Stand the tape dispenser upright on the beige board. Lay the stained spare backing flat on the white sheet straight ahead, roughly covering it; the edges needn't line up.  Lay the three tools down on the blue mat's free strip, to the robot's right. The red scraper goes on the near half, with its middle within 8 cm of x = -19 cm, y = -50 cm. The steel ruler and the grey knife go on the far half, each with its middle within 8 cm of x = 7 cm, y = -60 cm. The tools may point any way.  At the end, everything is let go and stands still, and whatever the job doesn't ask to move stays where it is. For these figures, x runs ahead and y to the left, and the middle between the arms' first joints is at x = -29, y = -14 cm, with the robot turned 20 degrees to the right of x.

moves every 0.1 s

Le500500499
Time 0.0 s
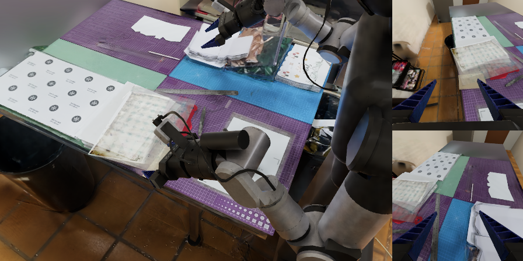C551 R506662491418556513516500599104e619642460 L473663359430556544555503584104e566660304

L498500501502499500500e500500496
L496501502505497499500e501499493
L496503504508496499500e502499489
L495503505510496499500e503498485
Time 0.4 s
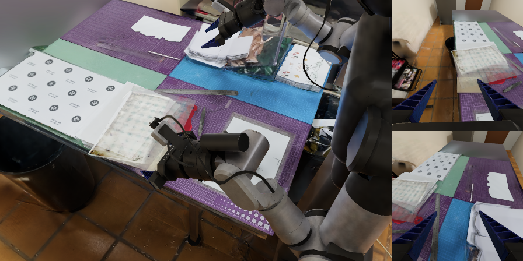C551 R506662491418556513516500599104e619642460 L471663359428553545551497586104e566660301

L495505504512496497500e503497483
L495506504514495496500e503496480
L496507504516494496500e504495478
L498509505518494495500e505494476
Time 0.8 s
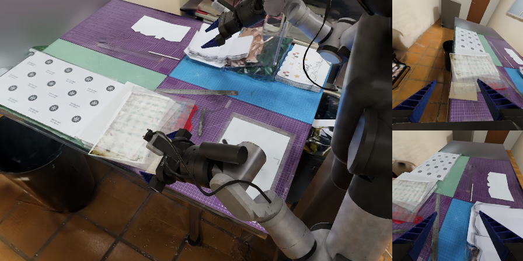C551 R506662491418556513516500599104e619642460 L469664362426544551543472586104e568658292

L499511504519494493500e504492476
L501512502520494491500e503491475
L502512501521494490500e504490475
L504513499521495490500e504489475
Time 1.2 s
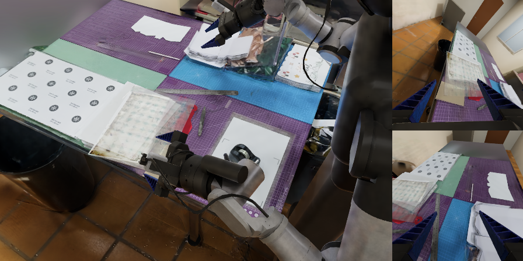C551 R506662491418556513516500599104e619642460 L469667363426538556531445578104e569655283

L506513497521495489500e505487475
L507514494521494487500e504486476
L507513492521495487500e504486478
L508512490520495487500e504486479
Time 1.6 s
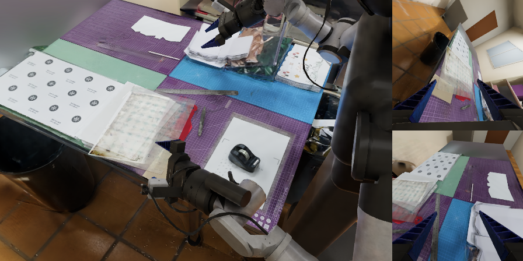C551 R506662491418556513516500599104e619642460 L472671361428530562511416553104e571649272

L508512488519495487500e503486480
L508511489517496488500e503486483
L507510487516496488500e502487485
L507508488514496490500e502488486
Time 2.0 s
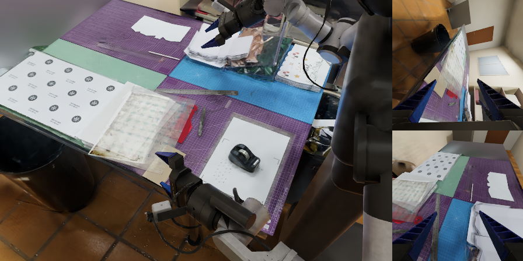C551 R506662491418556513516500599104e619642460 L474673357428526565495405532104e572644266

L506507488512497491500e502489489
L506506491509498493500e501491491
L503505492506498495500e501494494
L503504496503499497500e501496496
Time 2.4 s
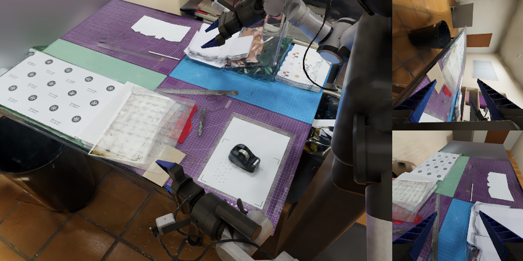C551 R506662491418556513516500599104e619642460 L476675353428524566483403517104e573640262

L501502497e500498498
hold
hold
hold
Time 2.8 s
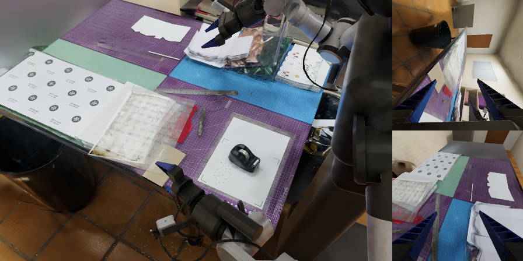C551 R506662491418556513516500599104e619642460 L476676353428524565482403517104e573639262

hold
R502500492499500497500
R505500484499500494500
R508499467499499487500
R513500453498499481500
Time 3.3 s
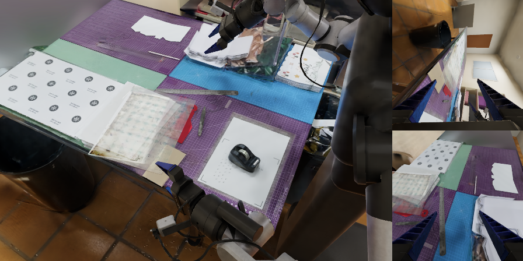C551 R509664485426566513517500599104e617641461 L476676353428524565482403517104e573639262

R513496443497499479500 L501502502
R515497439497499477500 L501504503
R515497437497498476500 L501508506501500500484
R515498437497498476500e456457514 L502511508501500500484
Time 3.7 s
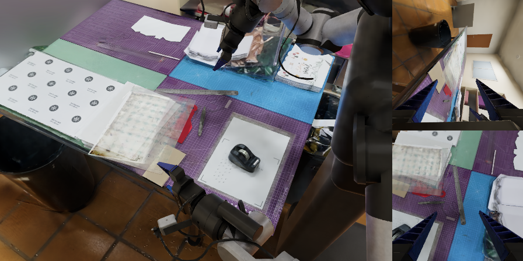C551 R517664460452587508517500599104e599635462 L477677354429524566482403516097e573641263

R515502439497501480500e466449520 L503515509500500500478
R518507447500504483500 L502515510500500500486
R518514442499507489489 L502515511500500500478
R516516443500510494489 L503516511500501500485
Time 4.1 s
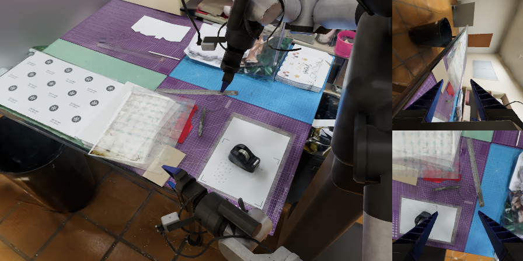C551 R524667432476597506528501596097e585620464 L478684359429524566483403516066e573645267

R518519440500510497487e477496484 L503516510500501499479
R517518441500511498492 L503515509500500499486
R517520442500511498488 L503513510500500500480
R516520444500511499492 L503514510500500500486
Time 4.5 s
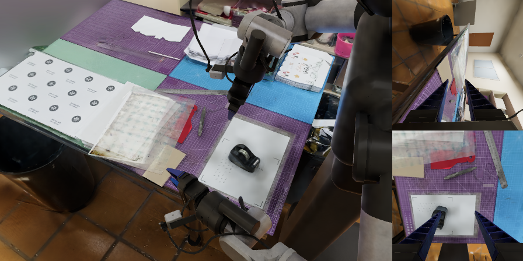C551 R531675408480598510545501589081e575622454 L480690363429524567482403516040e573648271

R516522450501512500495e478504469 L501510507500500500490
R514524454502513501500e481505467 L501507504
R511524462503513502500 L500503502
R510523466503512503500
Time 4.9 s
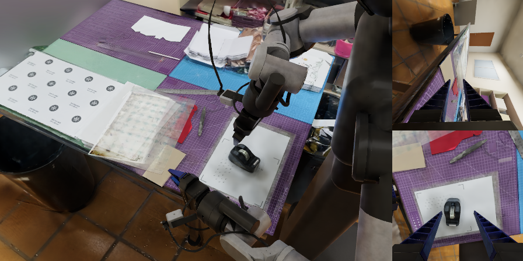C551 R536685390480597516562500578078e568624441 L480692364429524567482403517033e573649273

R508517477502509502500
R506512486501505501500e491492488
R502506495501503500500e492489497
hold
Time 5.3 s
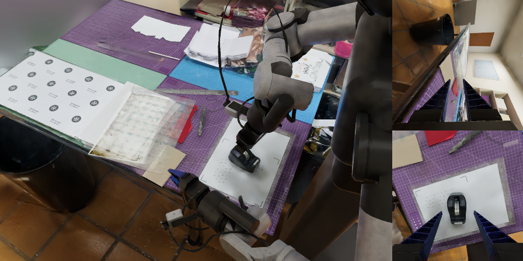C551 R538689384480596518568500574078e565624435 L480692364429524567482403517033e573649273

hold
hold
hold
R500509499503498504500 L497500502
R499517498507497508500 L495501504
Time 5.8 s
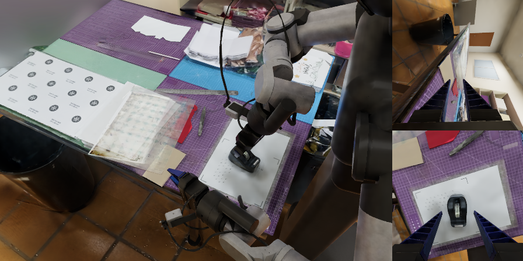C551 R537691384475594522567500574078e564624434 L479692365429524567483403516033e572650274

R502524496507496507500e494496488 L490504510
R502527498505497505500e493494490 L485507514
R499521502503498503500 L484505515501500500500
R500514501 L485504513
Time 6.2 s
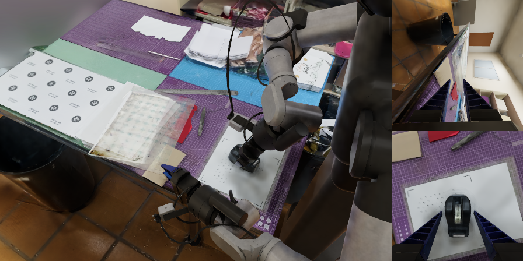C551 R538699383469591526564500577078e563624430 L474694369429524567483403516033e568652278

R500507500500500500460e494489498 L490497509503500503483
R501503500500500500460e491484497 L494491506505500506483
R498491501501499501460 L498490502506500506482
R499483501501500500460 L499488501506500506490
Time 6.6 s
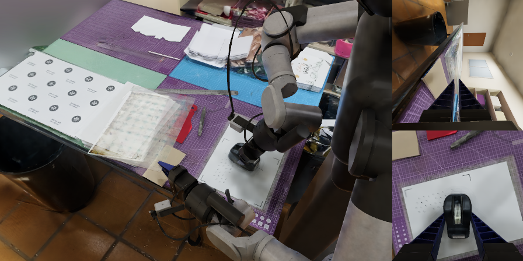C551 R538699384469591527564499577056e560619429 L471690372428513568491401509009e565653281

R498480499500500500460 L500490500505500505489
R498481499499500501460e490474500 L500493500503500504494
R499489499e490473499 L500497500
R497495501
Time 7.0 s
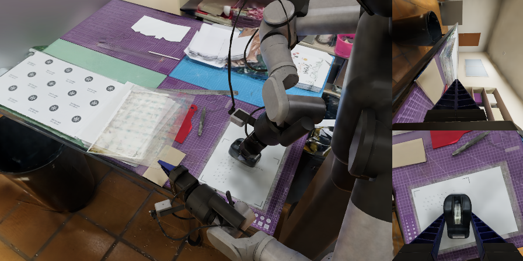C551 R538694383469591526565500576056e558611429 L471688372427507568495400505002e566654282

hold
Re498495499
Re498495499
hold
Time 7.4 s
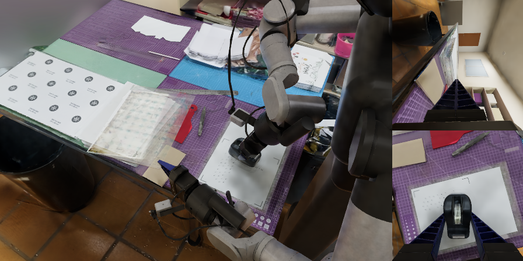C551 R538694383469591526565500576056e557610429 L471688372427507568495400505002e566654282

hold
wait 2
R497494503500497500490
R495489507500494500490
R490478513500488501490 L506498497
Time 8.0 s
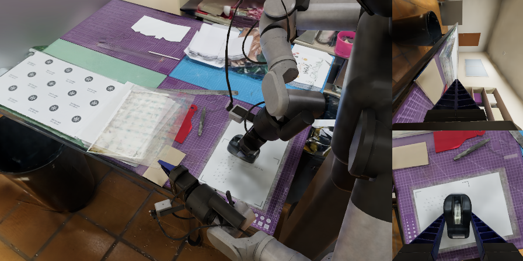C551 R536690386467591524559500581056e558606433 L472687372427507568495400505002e567653281

R488471517500484502490e503465528 L513496495501500500499
R483465520500481503490e508461534 L528495490501501501499
R482465522500479502490 L538493486
R479470521499478503490 L548497482501502500499
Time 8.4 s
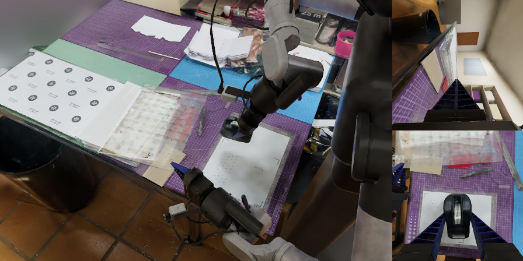C551 R529677395459590513533501594056e562593447 L484684368428505569497400503002e576651276

R476476519499476503490 L552500481
R473485515500475503490 L555504480500503500499
R469491511500476503490 L556503480500503499499
R469497505500479503490 L558504479500503499499
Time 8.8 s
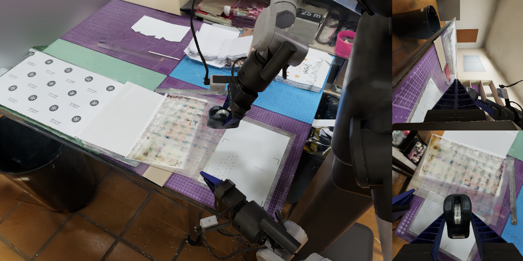C551 R518672399453588496495501600056e570587458 L506685360431504572498400503002e590643268

R468499502499482502490e507505508 L561504479500503499499
R469502497499483501490e501509502 L559505479500503499499
R466501495499485502490 L556505481500503499499
R465501491499484502490 L551509482499503499499
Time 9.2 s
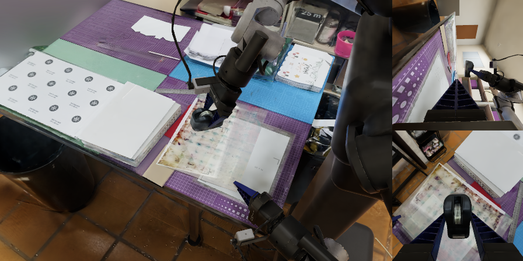C551 R506673397455588483468502595056e570589459 L529686352434503575498400502002e600634262

R463501491500483502490 L549512482499502499499
R465501493500484503490 L545513483499502499499
R468501494499486503490 L543514484499502498499
R477501496499491501490 L532511488
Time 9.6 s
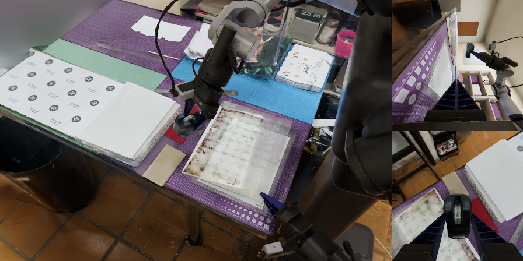C551 R494673394457586473447500584056e567591455 L546690346436504577497400503002e605630261

R485499498499495501490 L522508491
R492499498 L511504496
R496499499 L505502498
R499499498 L501501500
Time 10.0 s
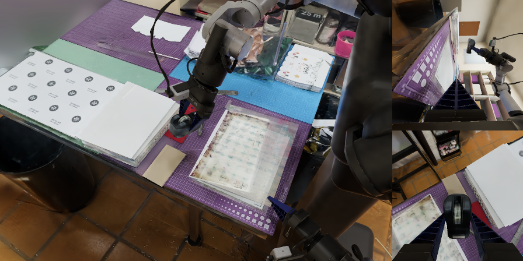C551 R491673394458586471444500583056e566593453 L550691344436505577497400503002e607629262

R499499499
R499499499
R499499499
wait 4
R496504497 L500503500
R493508495501499499490 L500507500499501500499
R487517489501497499490 L500513500499501499499
R481524486501497499490 L500517500499500498499
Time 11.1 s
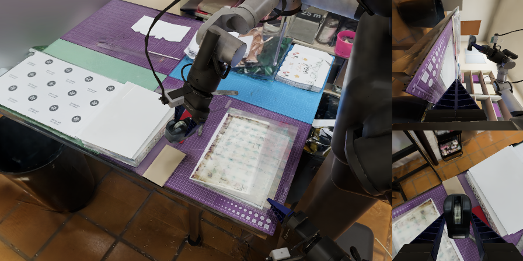C551 R487678390459586470441500581056e562596448 L551695344437506577496400505002e606630262

R478530482501497499490 L500511500497500498514
R476531482501497499490 L500504500495501497509
R478532484501498499490 L499501500488503491515
R479531487501499499490 L498502501481505485509
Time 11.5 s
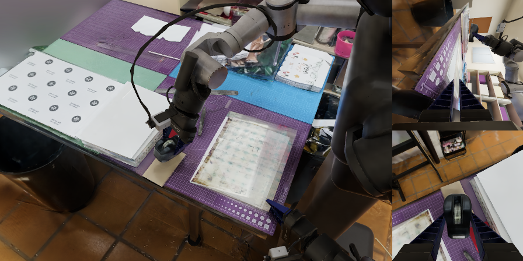C551 R478690382462587469437500577056e557605433 L551699344441523577486403519016e606625259

R485527492 L498500502476505482514
R490523497 L499499502473505480509
R495517500 L505495498478504484507
R498513499 L512495491483503488500
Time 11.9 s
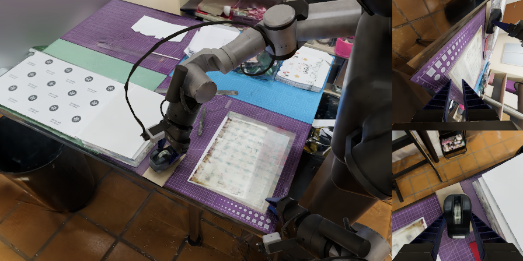C551 R474699380462587469437500578056e556612422 L552700343456561566466421551029e607611253

R499508500 L518489486491501494500
R500505500 L521483482497500498500
R500502500500500500520 L517483485
R501502500500499500520 L511485490
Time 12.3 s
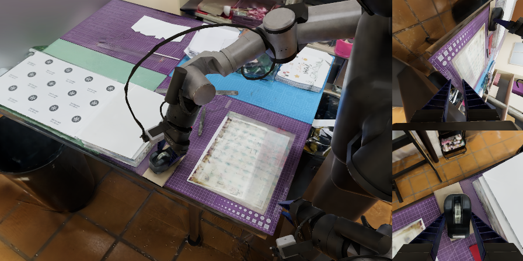C551 R474700380462587469437500578058e556613420 L559695338459566563463425555030e609600252

R501502500500499500517 L505491496
L502497498
hold
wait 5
R500495500
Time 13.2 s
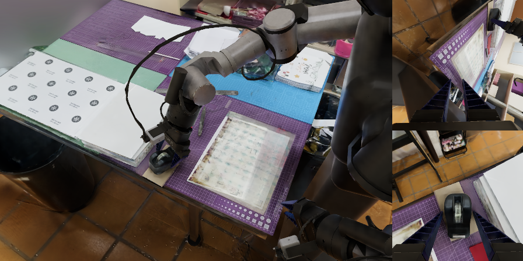C551 R474700379462587469437500578075e556613421 L560693337459566563463425555030e610597251

R500490500
R500479501500502500500
R501473502500503500500
R505475508500512499500
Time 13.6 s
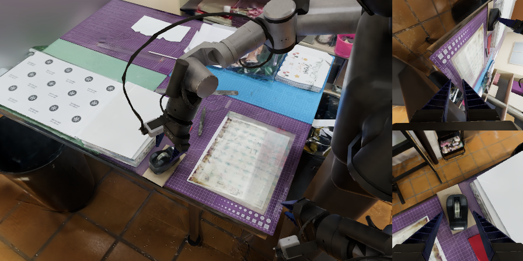C551 R474692381461587471443501582075e556608426 L560693337459566563463425555030e610597251

R510481513499522497500
R515489519499531497500
R517495523499538496500
R521499527498543495500
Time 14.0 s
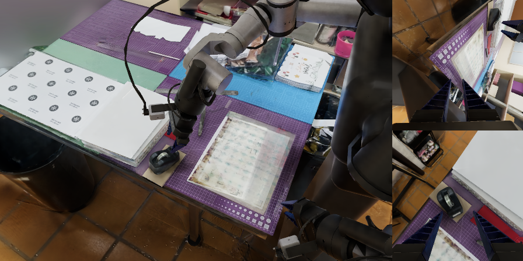C551 R480689389456589489487506599075e556601433 L560693337459566563463425555030e610597251

R521499529498546495500
R521499530498547495495
R520499528498545496495e501505501
R518499528498543496482e501509500
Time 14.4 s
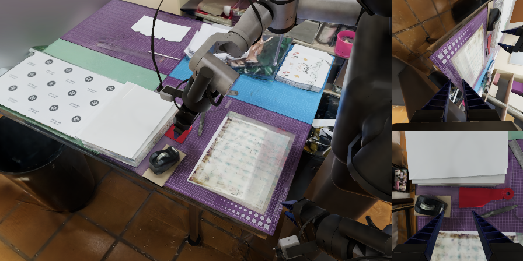C551 R488689402464592515553508584067e556599434 L560693337459566563463425555030e610597251

R519500524497543495485
R518499525497543495477
R517499527497543496485
R518504529498541496480
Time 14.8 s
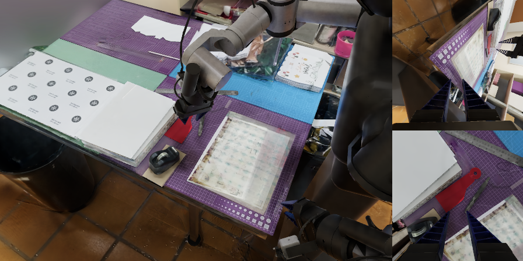C551 R497689413484595527593505535040e557602434 L560693337459566563463425555030e610597251

R519508528498539496487
R520515528498532496493
R519519529498527497500e507517511
R515517522499518498500e507515510
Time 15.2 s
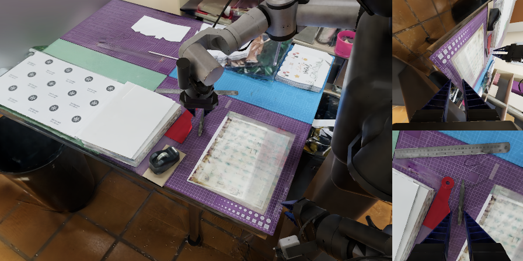C551 R504694423500596528600501495030e558606436 L560693337459566563463425555030e610597251

R510512513499511499500
R503505506500505500500
R500501503
hold
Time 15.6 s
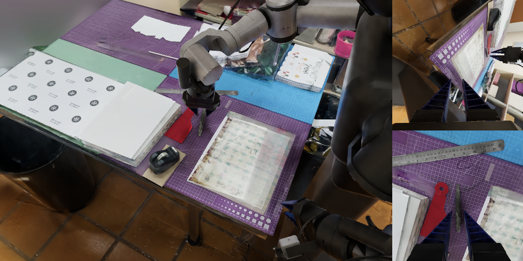C551 R506698426504596527599500485030e559608437 L560693337459566563463425555030e610597251

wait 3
R500502500
R500505499
R500508498
R501508499
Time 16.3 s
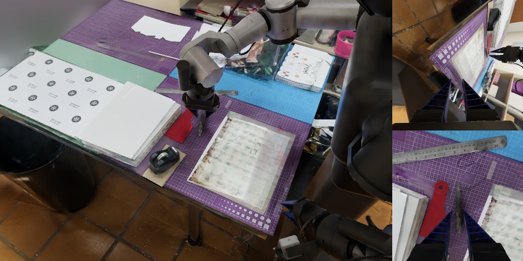C551 R506699426504596527599500485030e559609436 L560693337459566563463425555030e610597251

R501508499500501499500
R501507499
R501507500
R501508501
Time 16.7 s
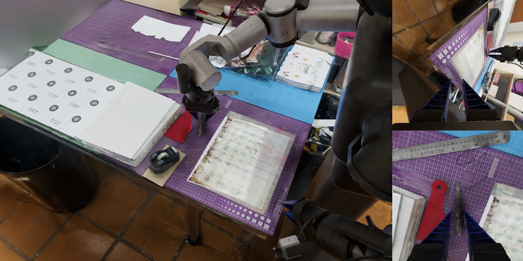C551 R506702425505596527599500484030e559610435 L560693337459566563463425555030e610597251

R500508500
R500506500
R501504501
R501504501
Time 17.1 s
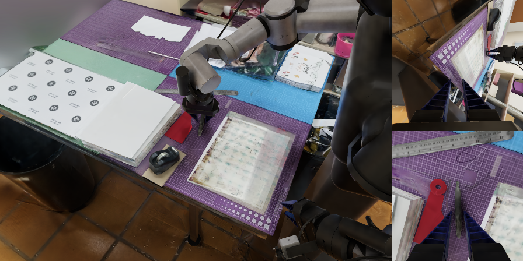C551 R506704425505596527599500484030e559612433 L560693337459566563463425555030e610597251

R501505501
R501505501
R500500500
hold
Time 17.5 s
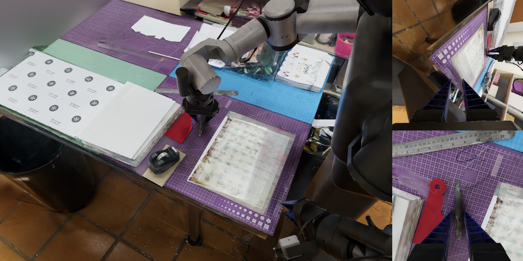C551 R506705425505596527599500484030e559612433 L560693337459566563463425555030e610597251

hold
hold
R500499500500500500470
R500498500500500500470
R500499500500500500484
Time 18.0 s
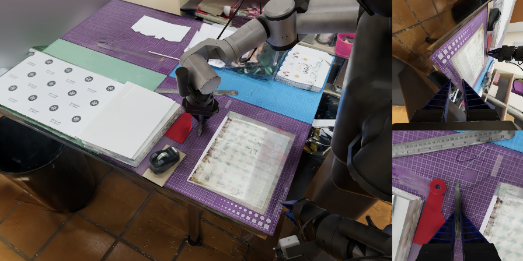C551 R506704425505596527599500484014e559612433 L560693337459566563463425555030e610597251

R500499500500500500487
R500493500500500500487
R500487500500500500487
R499481500
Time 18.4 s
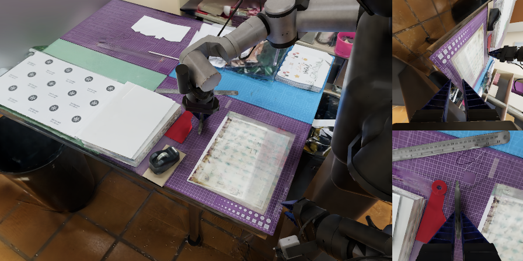C551 R506702425505596528599500484014e559611434 L560693337459566563463425555030e610597251

R500477499
R499485499
R499495499
hold
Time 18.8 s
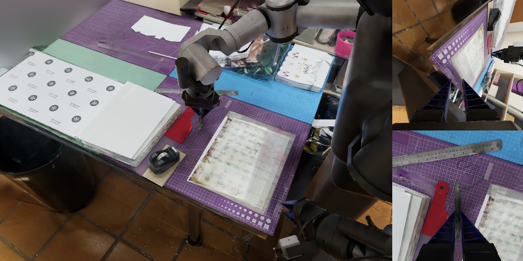C551 R506696425505596528599500484014e559607437 L560693337459566563463425555030e610597251

hold
R503500506500496500490
R505500512500492500490
R511500530500481500490
R515501542500472500490
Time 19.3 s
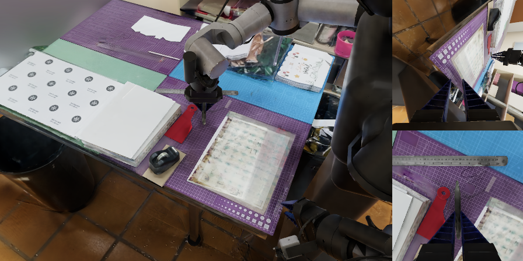C551 R509696434499596528600500505014e564606447 L560693337459566563463425555030e610597251

R521501555500466500490
R523501556499463499490
R524501560500463499490
R523501558500462500490e550495541
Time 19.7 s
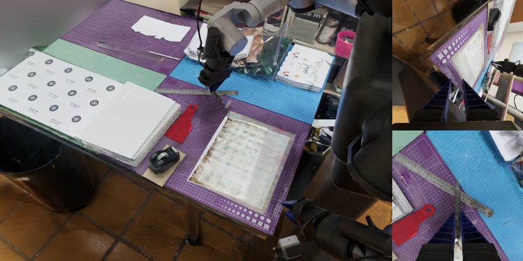C551 R517696458485596523582499557014e580601467 L560693337459566563463425555030e610597251

R524502558500464500490e550497534
R523503556499467500490
R518508545499475500490
R514513539500484500490
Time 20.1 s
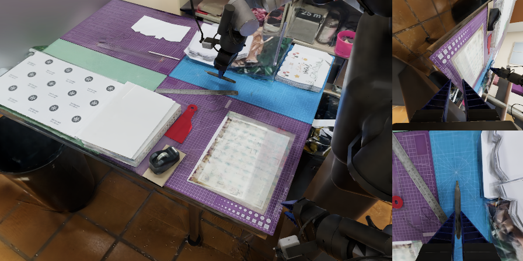C551 R525698479477596513549500587014e596600477 L560693337459566563463425555030e610597251

R507516521500492500490
R504516512
R501511502
R502507501
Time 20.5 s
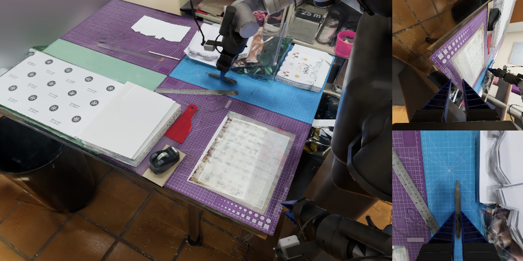C551 R526703483476596512545500589014e597602477 L560693337459566563463425555030e610597251

R500502501500500500514
R500501500500500500514
R500501501500500500510
hold
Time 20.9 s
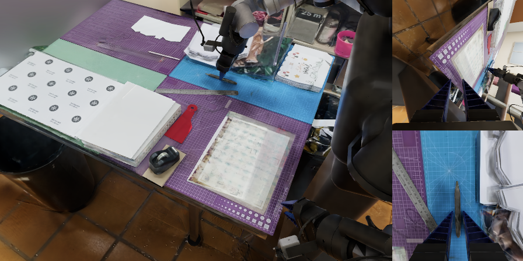C551 R526704483476596512545500589026e597603477 L560693337459566563463425555030e610597251

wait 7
R500496500
R500492500
R495485497500497500500
R490481493500495500500
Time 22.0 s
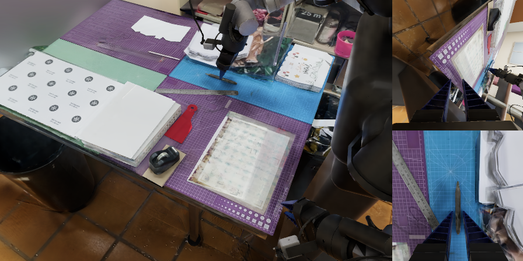C551 R525700482476596512543500590026e596601476 L560693337459566563463425555030e610597251

R479482486500490499500
R471486480500486498500
R461492474499482498508
R457497473499480497508
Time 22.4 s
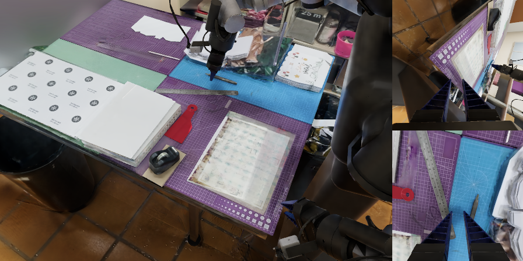C551 R513697473478597505520500598031e586602471 L560693337459566563463425555030e610597251

R461501475499484498511
R466502480500488499507
R479503489500494499500
R487502493500498499500
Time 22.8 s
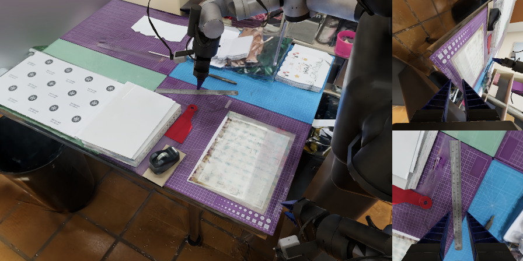C551 R501698465479598501504500600039e574606461 L560693337459566563463425555030e610597251

R495501500
R498499500
R500499502
hold
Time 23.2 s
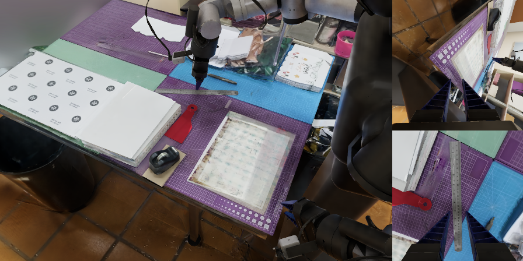C551 R501698465480598501504500600039e572607459 L560693337459566563463425555030e610597251

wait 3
R500502499
R500505499
R500508498
R501508499
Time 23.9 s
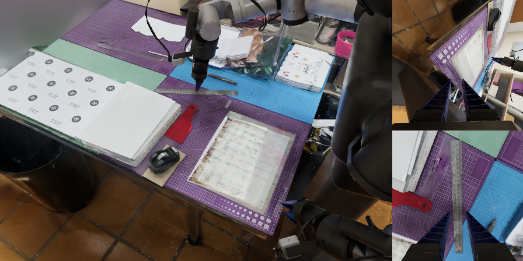C551 R500700464480598501504500600039e572607458 L560692337459566563463425555030e610597251

R501508499
R501508500
R501509500
R501508501
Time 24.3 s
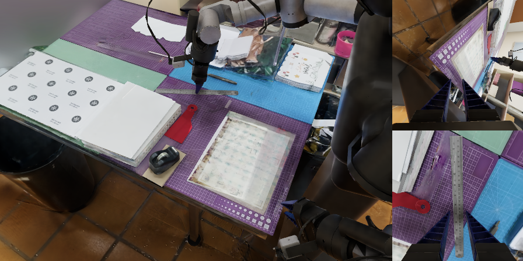C551 R500703464480598501504500600039e572609457 L560692337459566563463425555030e610597251

R501506501
R501504501
R501504501
R501505501
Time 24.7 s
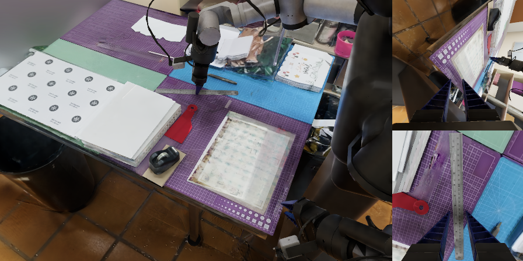C551 R500704464480598501504500600039e571610457 L560692337459566563463425555030e610597251

R501505501
R501504500
R500504500
R500504500
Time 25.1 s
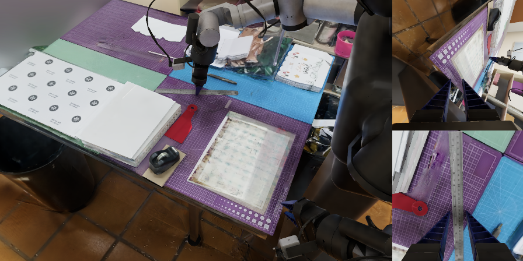C551 R500705464480598501504500600039e571610456 L560692337459566563463425555030e610597251

R501505500
R500500500
hold
hold
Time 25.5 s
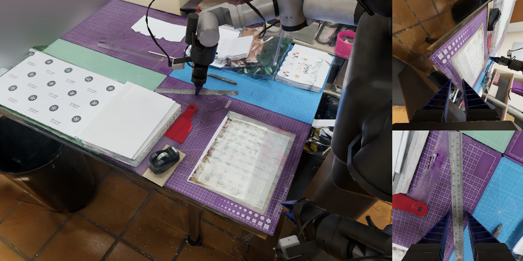C551 R500705464480598501504500600039e571610456 L560692337459566563463425555030e610597251

hold
R500501500500500500460
R500501500500500500460
R500501500500500500474
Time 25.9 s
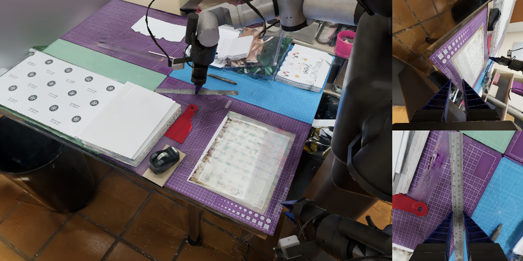C551 R500705464480598501504500600026e571610456 L560692337459566563463425555030e610597251

R500501500500500500475
R500501500500500500475
R500495500
R501489500
R500482500
R499480500
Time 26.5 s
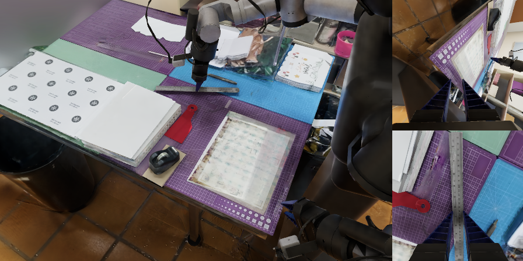C551 R501700464480598501505500600026e572608458 L560692337459566563463425555030e610597251

R498487499
R498495499
hold
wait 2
R505498503500505501490
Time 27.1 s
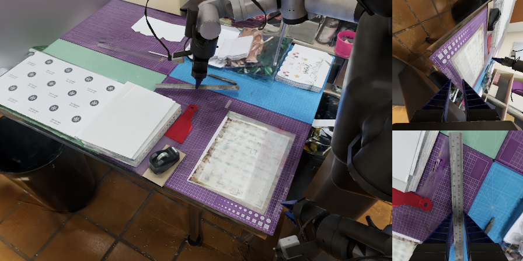C551 R500698464480598501506500600026e573606460 L560692337459566563463425555030e610597251

R510496507500510501490
R521498515500517500490
R528500519500523500490
R529508520500521500490
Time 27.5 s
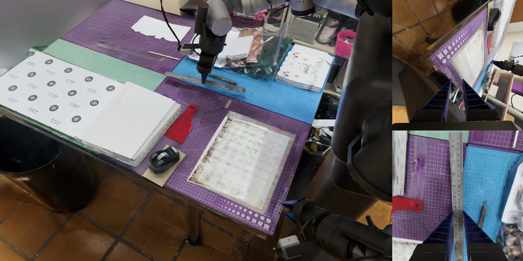C551 R509697471480598507533500594026e580604466 L560692337459566563463425555030e610597251

R526515516500517500490
R517517509500510500490
R508516504500503500490
R502510500
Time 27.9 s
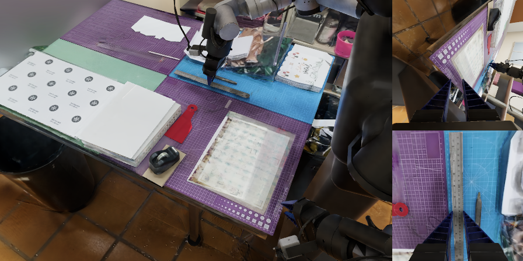C551 R515703474481598509545501589026e584606469 L560692337459566563463425555030e610597251

R502506501
R500502502501500500514
R500502501501500500513
R500501500500501500511
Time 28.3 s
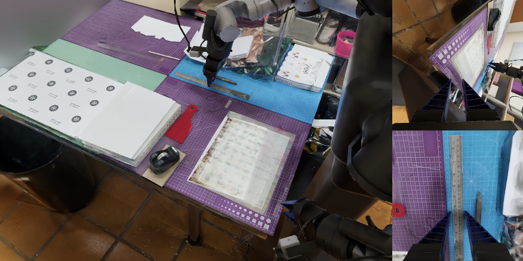C551 R515704475481598510545500589037e584606469 L560692337459566563463425555030e610597251

hold
hold
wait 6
R500496500
R500491499
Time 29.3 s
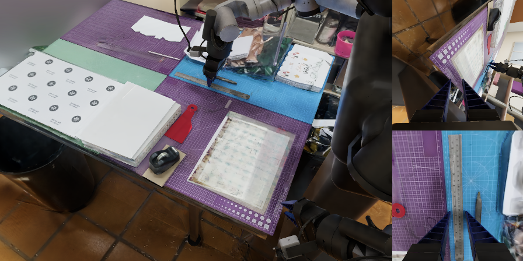C551 R515703475481598510546500589038e584606469 L560692337459566563463425555030e610597251

R497484495498508500500
R494480491496514500500
R490483484492525499500
R488488479490534499500
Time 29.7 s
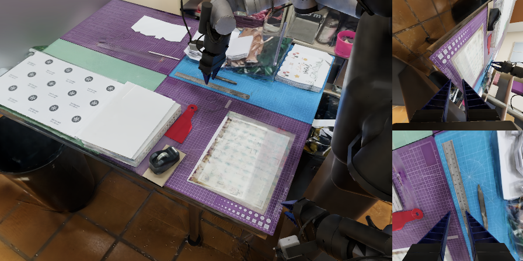C551 R513698471484598507565505576038e582604468 L560692337459566563463425555030e610597251

R486493478489539499500
R485497478488540498500
R486499478488539498500
R487499479489537499500
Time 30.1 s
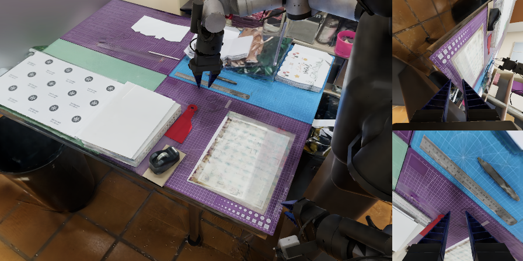C551 R507696460488599497598512518038e576606463 L560692337459566563463425555030e610597251

R487499479489538499507
R487500477488540498507
R487500476488540498511e501512497
R486500476488540498508e504513499
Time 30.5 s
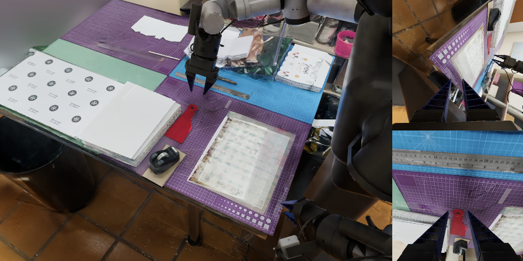C551 R502696450486598487590507456049e576609462 L560692337459566563463425555030e610597251

R488501475489533499509
R489502479492525500505
R493504485496515500500
R495504489498508500500
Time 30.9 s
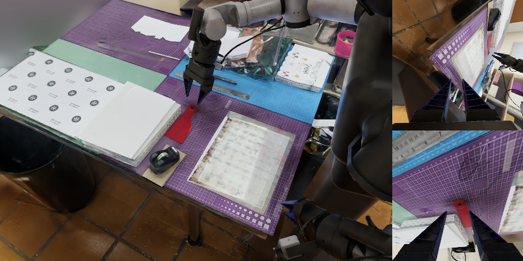C551 R498697443482597483570501429056e576611461 L560692337459566563463425555030e610597251

R498502494499503500500
R500501498
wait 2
R500503500
R501506499
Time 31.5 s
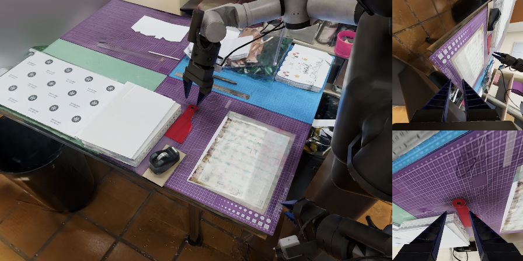C551 R497698442481597482569500428056e576612461 L560692337459566563463425555030e610597251

R501508499500499499500
R501508500
R500508500500499500500
R500507500
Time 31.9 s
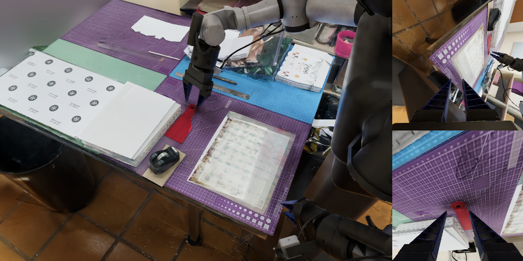C551 R497701441482597482570500429056e575614459 L560692337459566563463425555030e610597251

R501507500
R501507501
R501507501
R500505501
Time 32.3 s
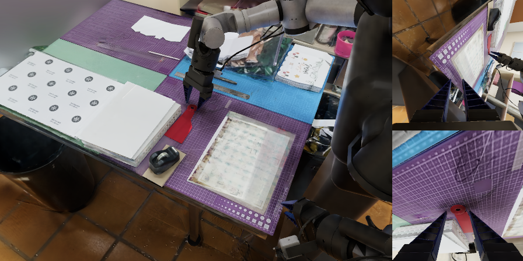C551 R497703441482597482570500429056e575615458 L560692337459566563463425555030e610597251

R500504501
R500503501
R500504500
R500504500
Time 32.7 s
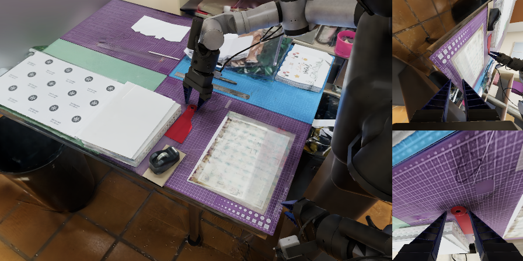C551 R497705441482597482570500429056e575616458 L560692337459566563463425555030e610597251

R501504500
R501504501
R500500500
hold
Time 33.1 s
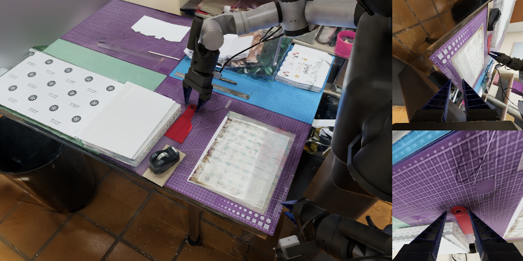C551 R497705441482597482570500429056e575616457 L560692337459566563463425555030e610597251

hold
hold
R500500500500500500460
R500500500500500500460
R500500500500500500460
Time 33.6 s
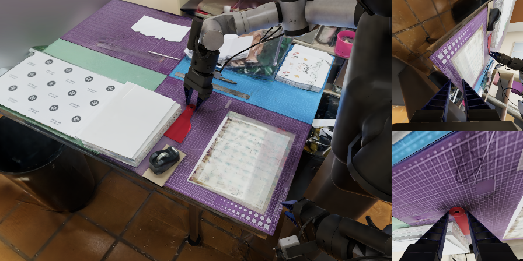C551 R497705441482597482570500429044e575616458 L560692337459566563463425555030e610597251

R500500500500500500460
R500494500500500500460
R500488500
R498481501
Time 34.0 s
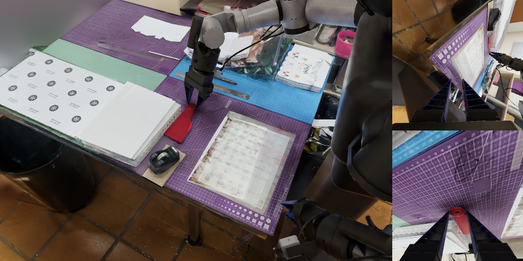C551 R498702441483597482570500429043e575614459 L560692337459566563463425555030e610597251

R498479500
R497485500
R497493500
R497497500
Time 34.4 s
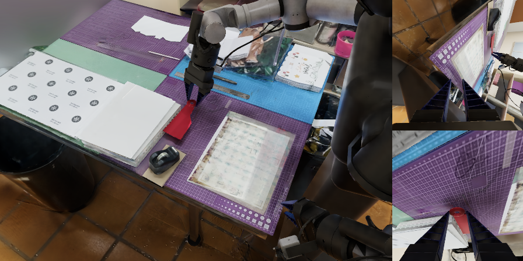C551 R498698441483597482570500429043e575612460 L560692337459566563463425555030e610597251

R498498500
R498498500
R498498500
R498498501
R498498501
R499499501
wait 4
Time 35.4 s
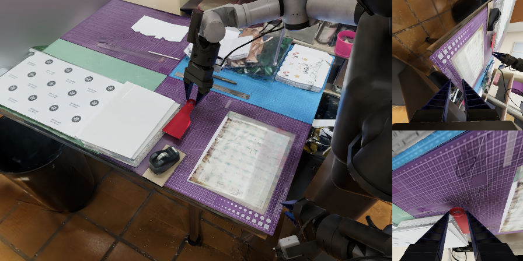C551 R497698441482597482570500429043e576612461 L560692337459566563463425555030e610597251

R507499501500495500490
R513498503500491500490
R529499506500481500490
R541499507500472499490
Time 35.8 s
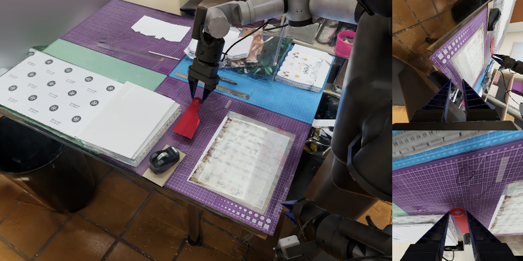C551 R505697444485597479584501445042e580611465 L560692337459566563463425555030e610597251

R554501512500464499490
R560501512499459499490
R563502514500460498490
R559501511500461499490
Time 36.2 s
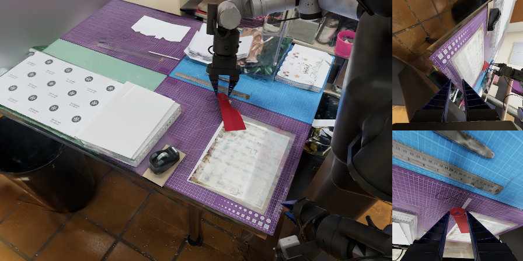C551 R528697450499597475600501501042e590610472 L560692337459566563463425555030e610597251

R560501511499459499490
R564501513499457499490e526500512
R562502513500460499490e528499511
R557503511500464499490
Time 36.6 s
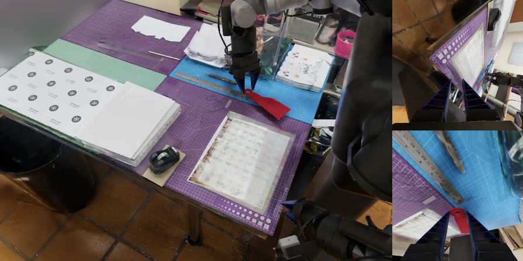C551 R553697456514597479582501557042e601608477 L560692337459566563463425555030e610597251

R547509508500472499490
R540515507500479498490
R524516503500488498490
R512515500500496499490
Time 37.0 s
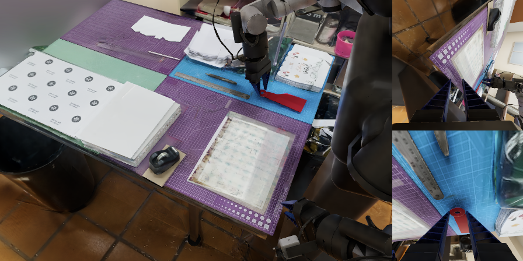C551 R565701459519597483566500575042e606608479 L560692337459566563463425555030e610597251

R504511498
R504507499
R502503499500500499515
R502502499500500499515
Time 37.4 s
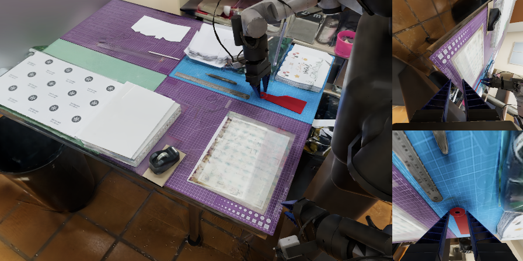C551 R565704459519597483565500576048e606609478 L560692337459566563463425555030e610597251

R502501499500500499513
R502501500
R502501500
hold
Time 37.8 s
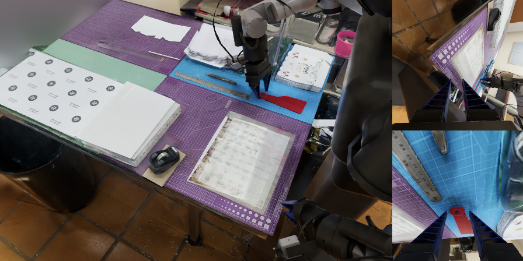C551 R566704459520597483565500576055e606609478 L560692337459566563463425555030e610597251

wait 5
R500495500
R500491500
R502479495
R505470491
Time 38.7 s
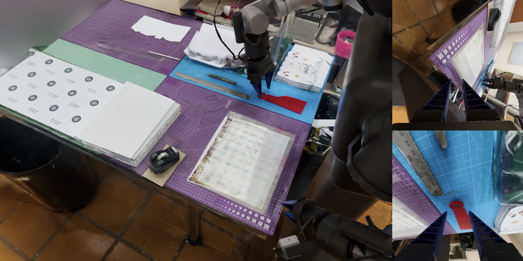C551 R567699458520596483566499575055e608606479 L560692337459566563463425555030e610597251

R507468486
R509470483
R507478485
R505484489
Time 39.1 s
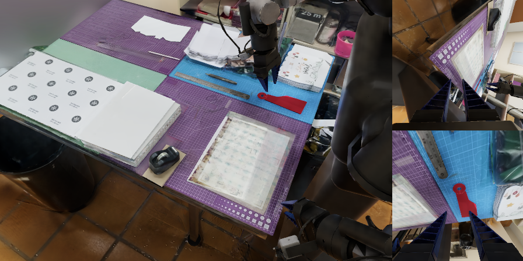C551 R570688452520597483565499576055e611600481 L560692337459566563463425555030e610597251

R503492494
R500497498
hold
hold
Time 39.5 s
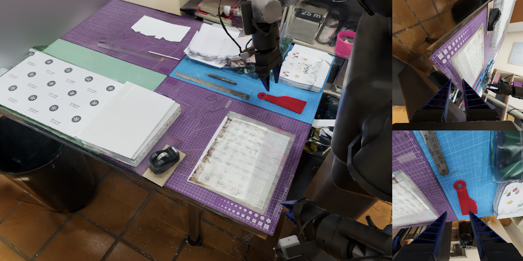C551 R570687451520597483565500576055e612600481 L560692337459566563463425555030e610597251

hold
hold
hold
hold
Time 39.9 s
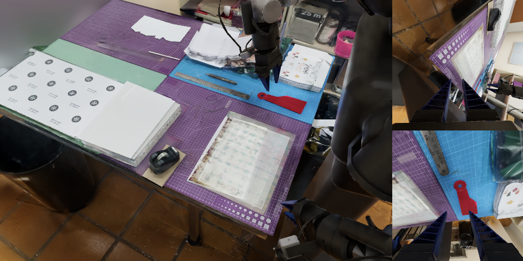C551 R570687451520597483565500576055e612600481 L560692337459566563463425555030e610597251

hold
hold
hold
hold
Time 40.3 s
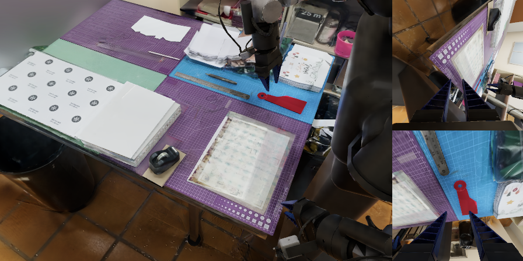C551 R570687451520597483565500576055e612600481 L560692337459566563463425555030e610597251

hold
hold
hold
hold
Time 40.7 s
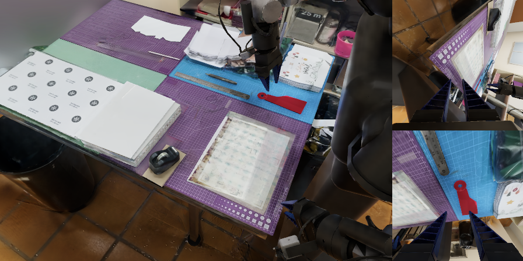C551 R570687451520597483565500576055e612600481 L560692337459566563463425555030e610597251

done
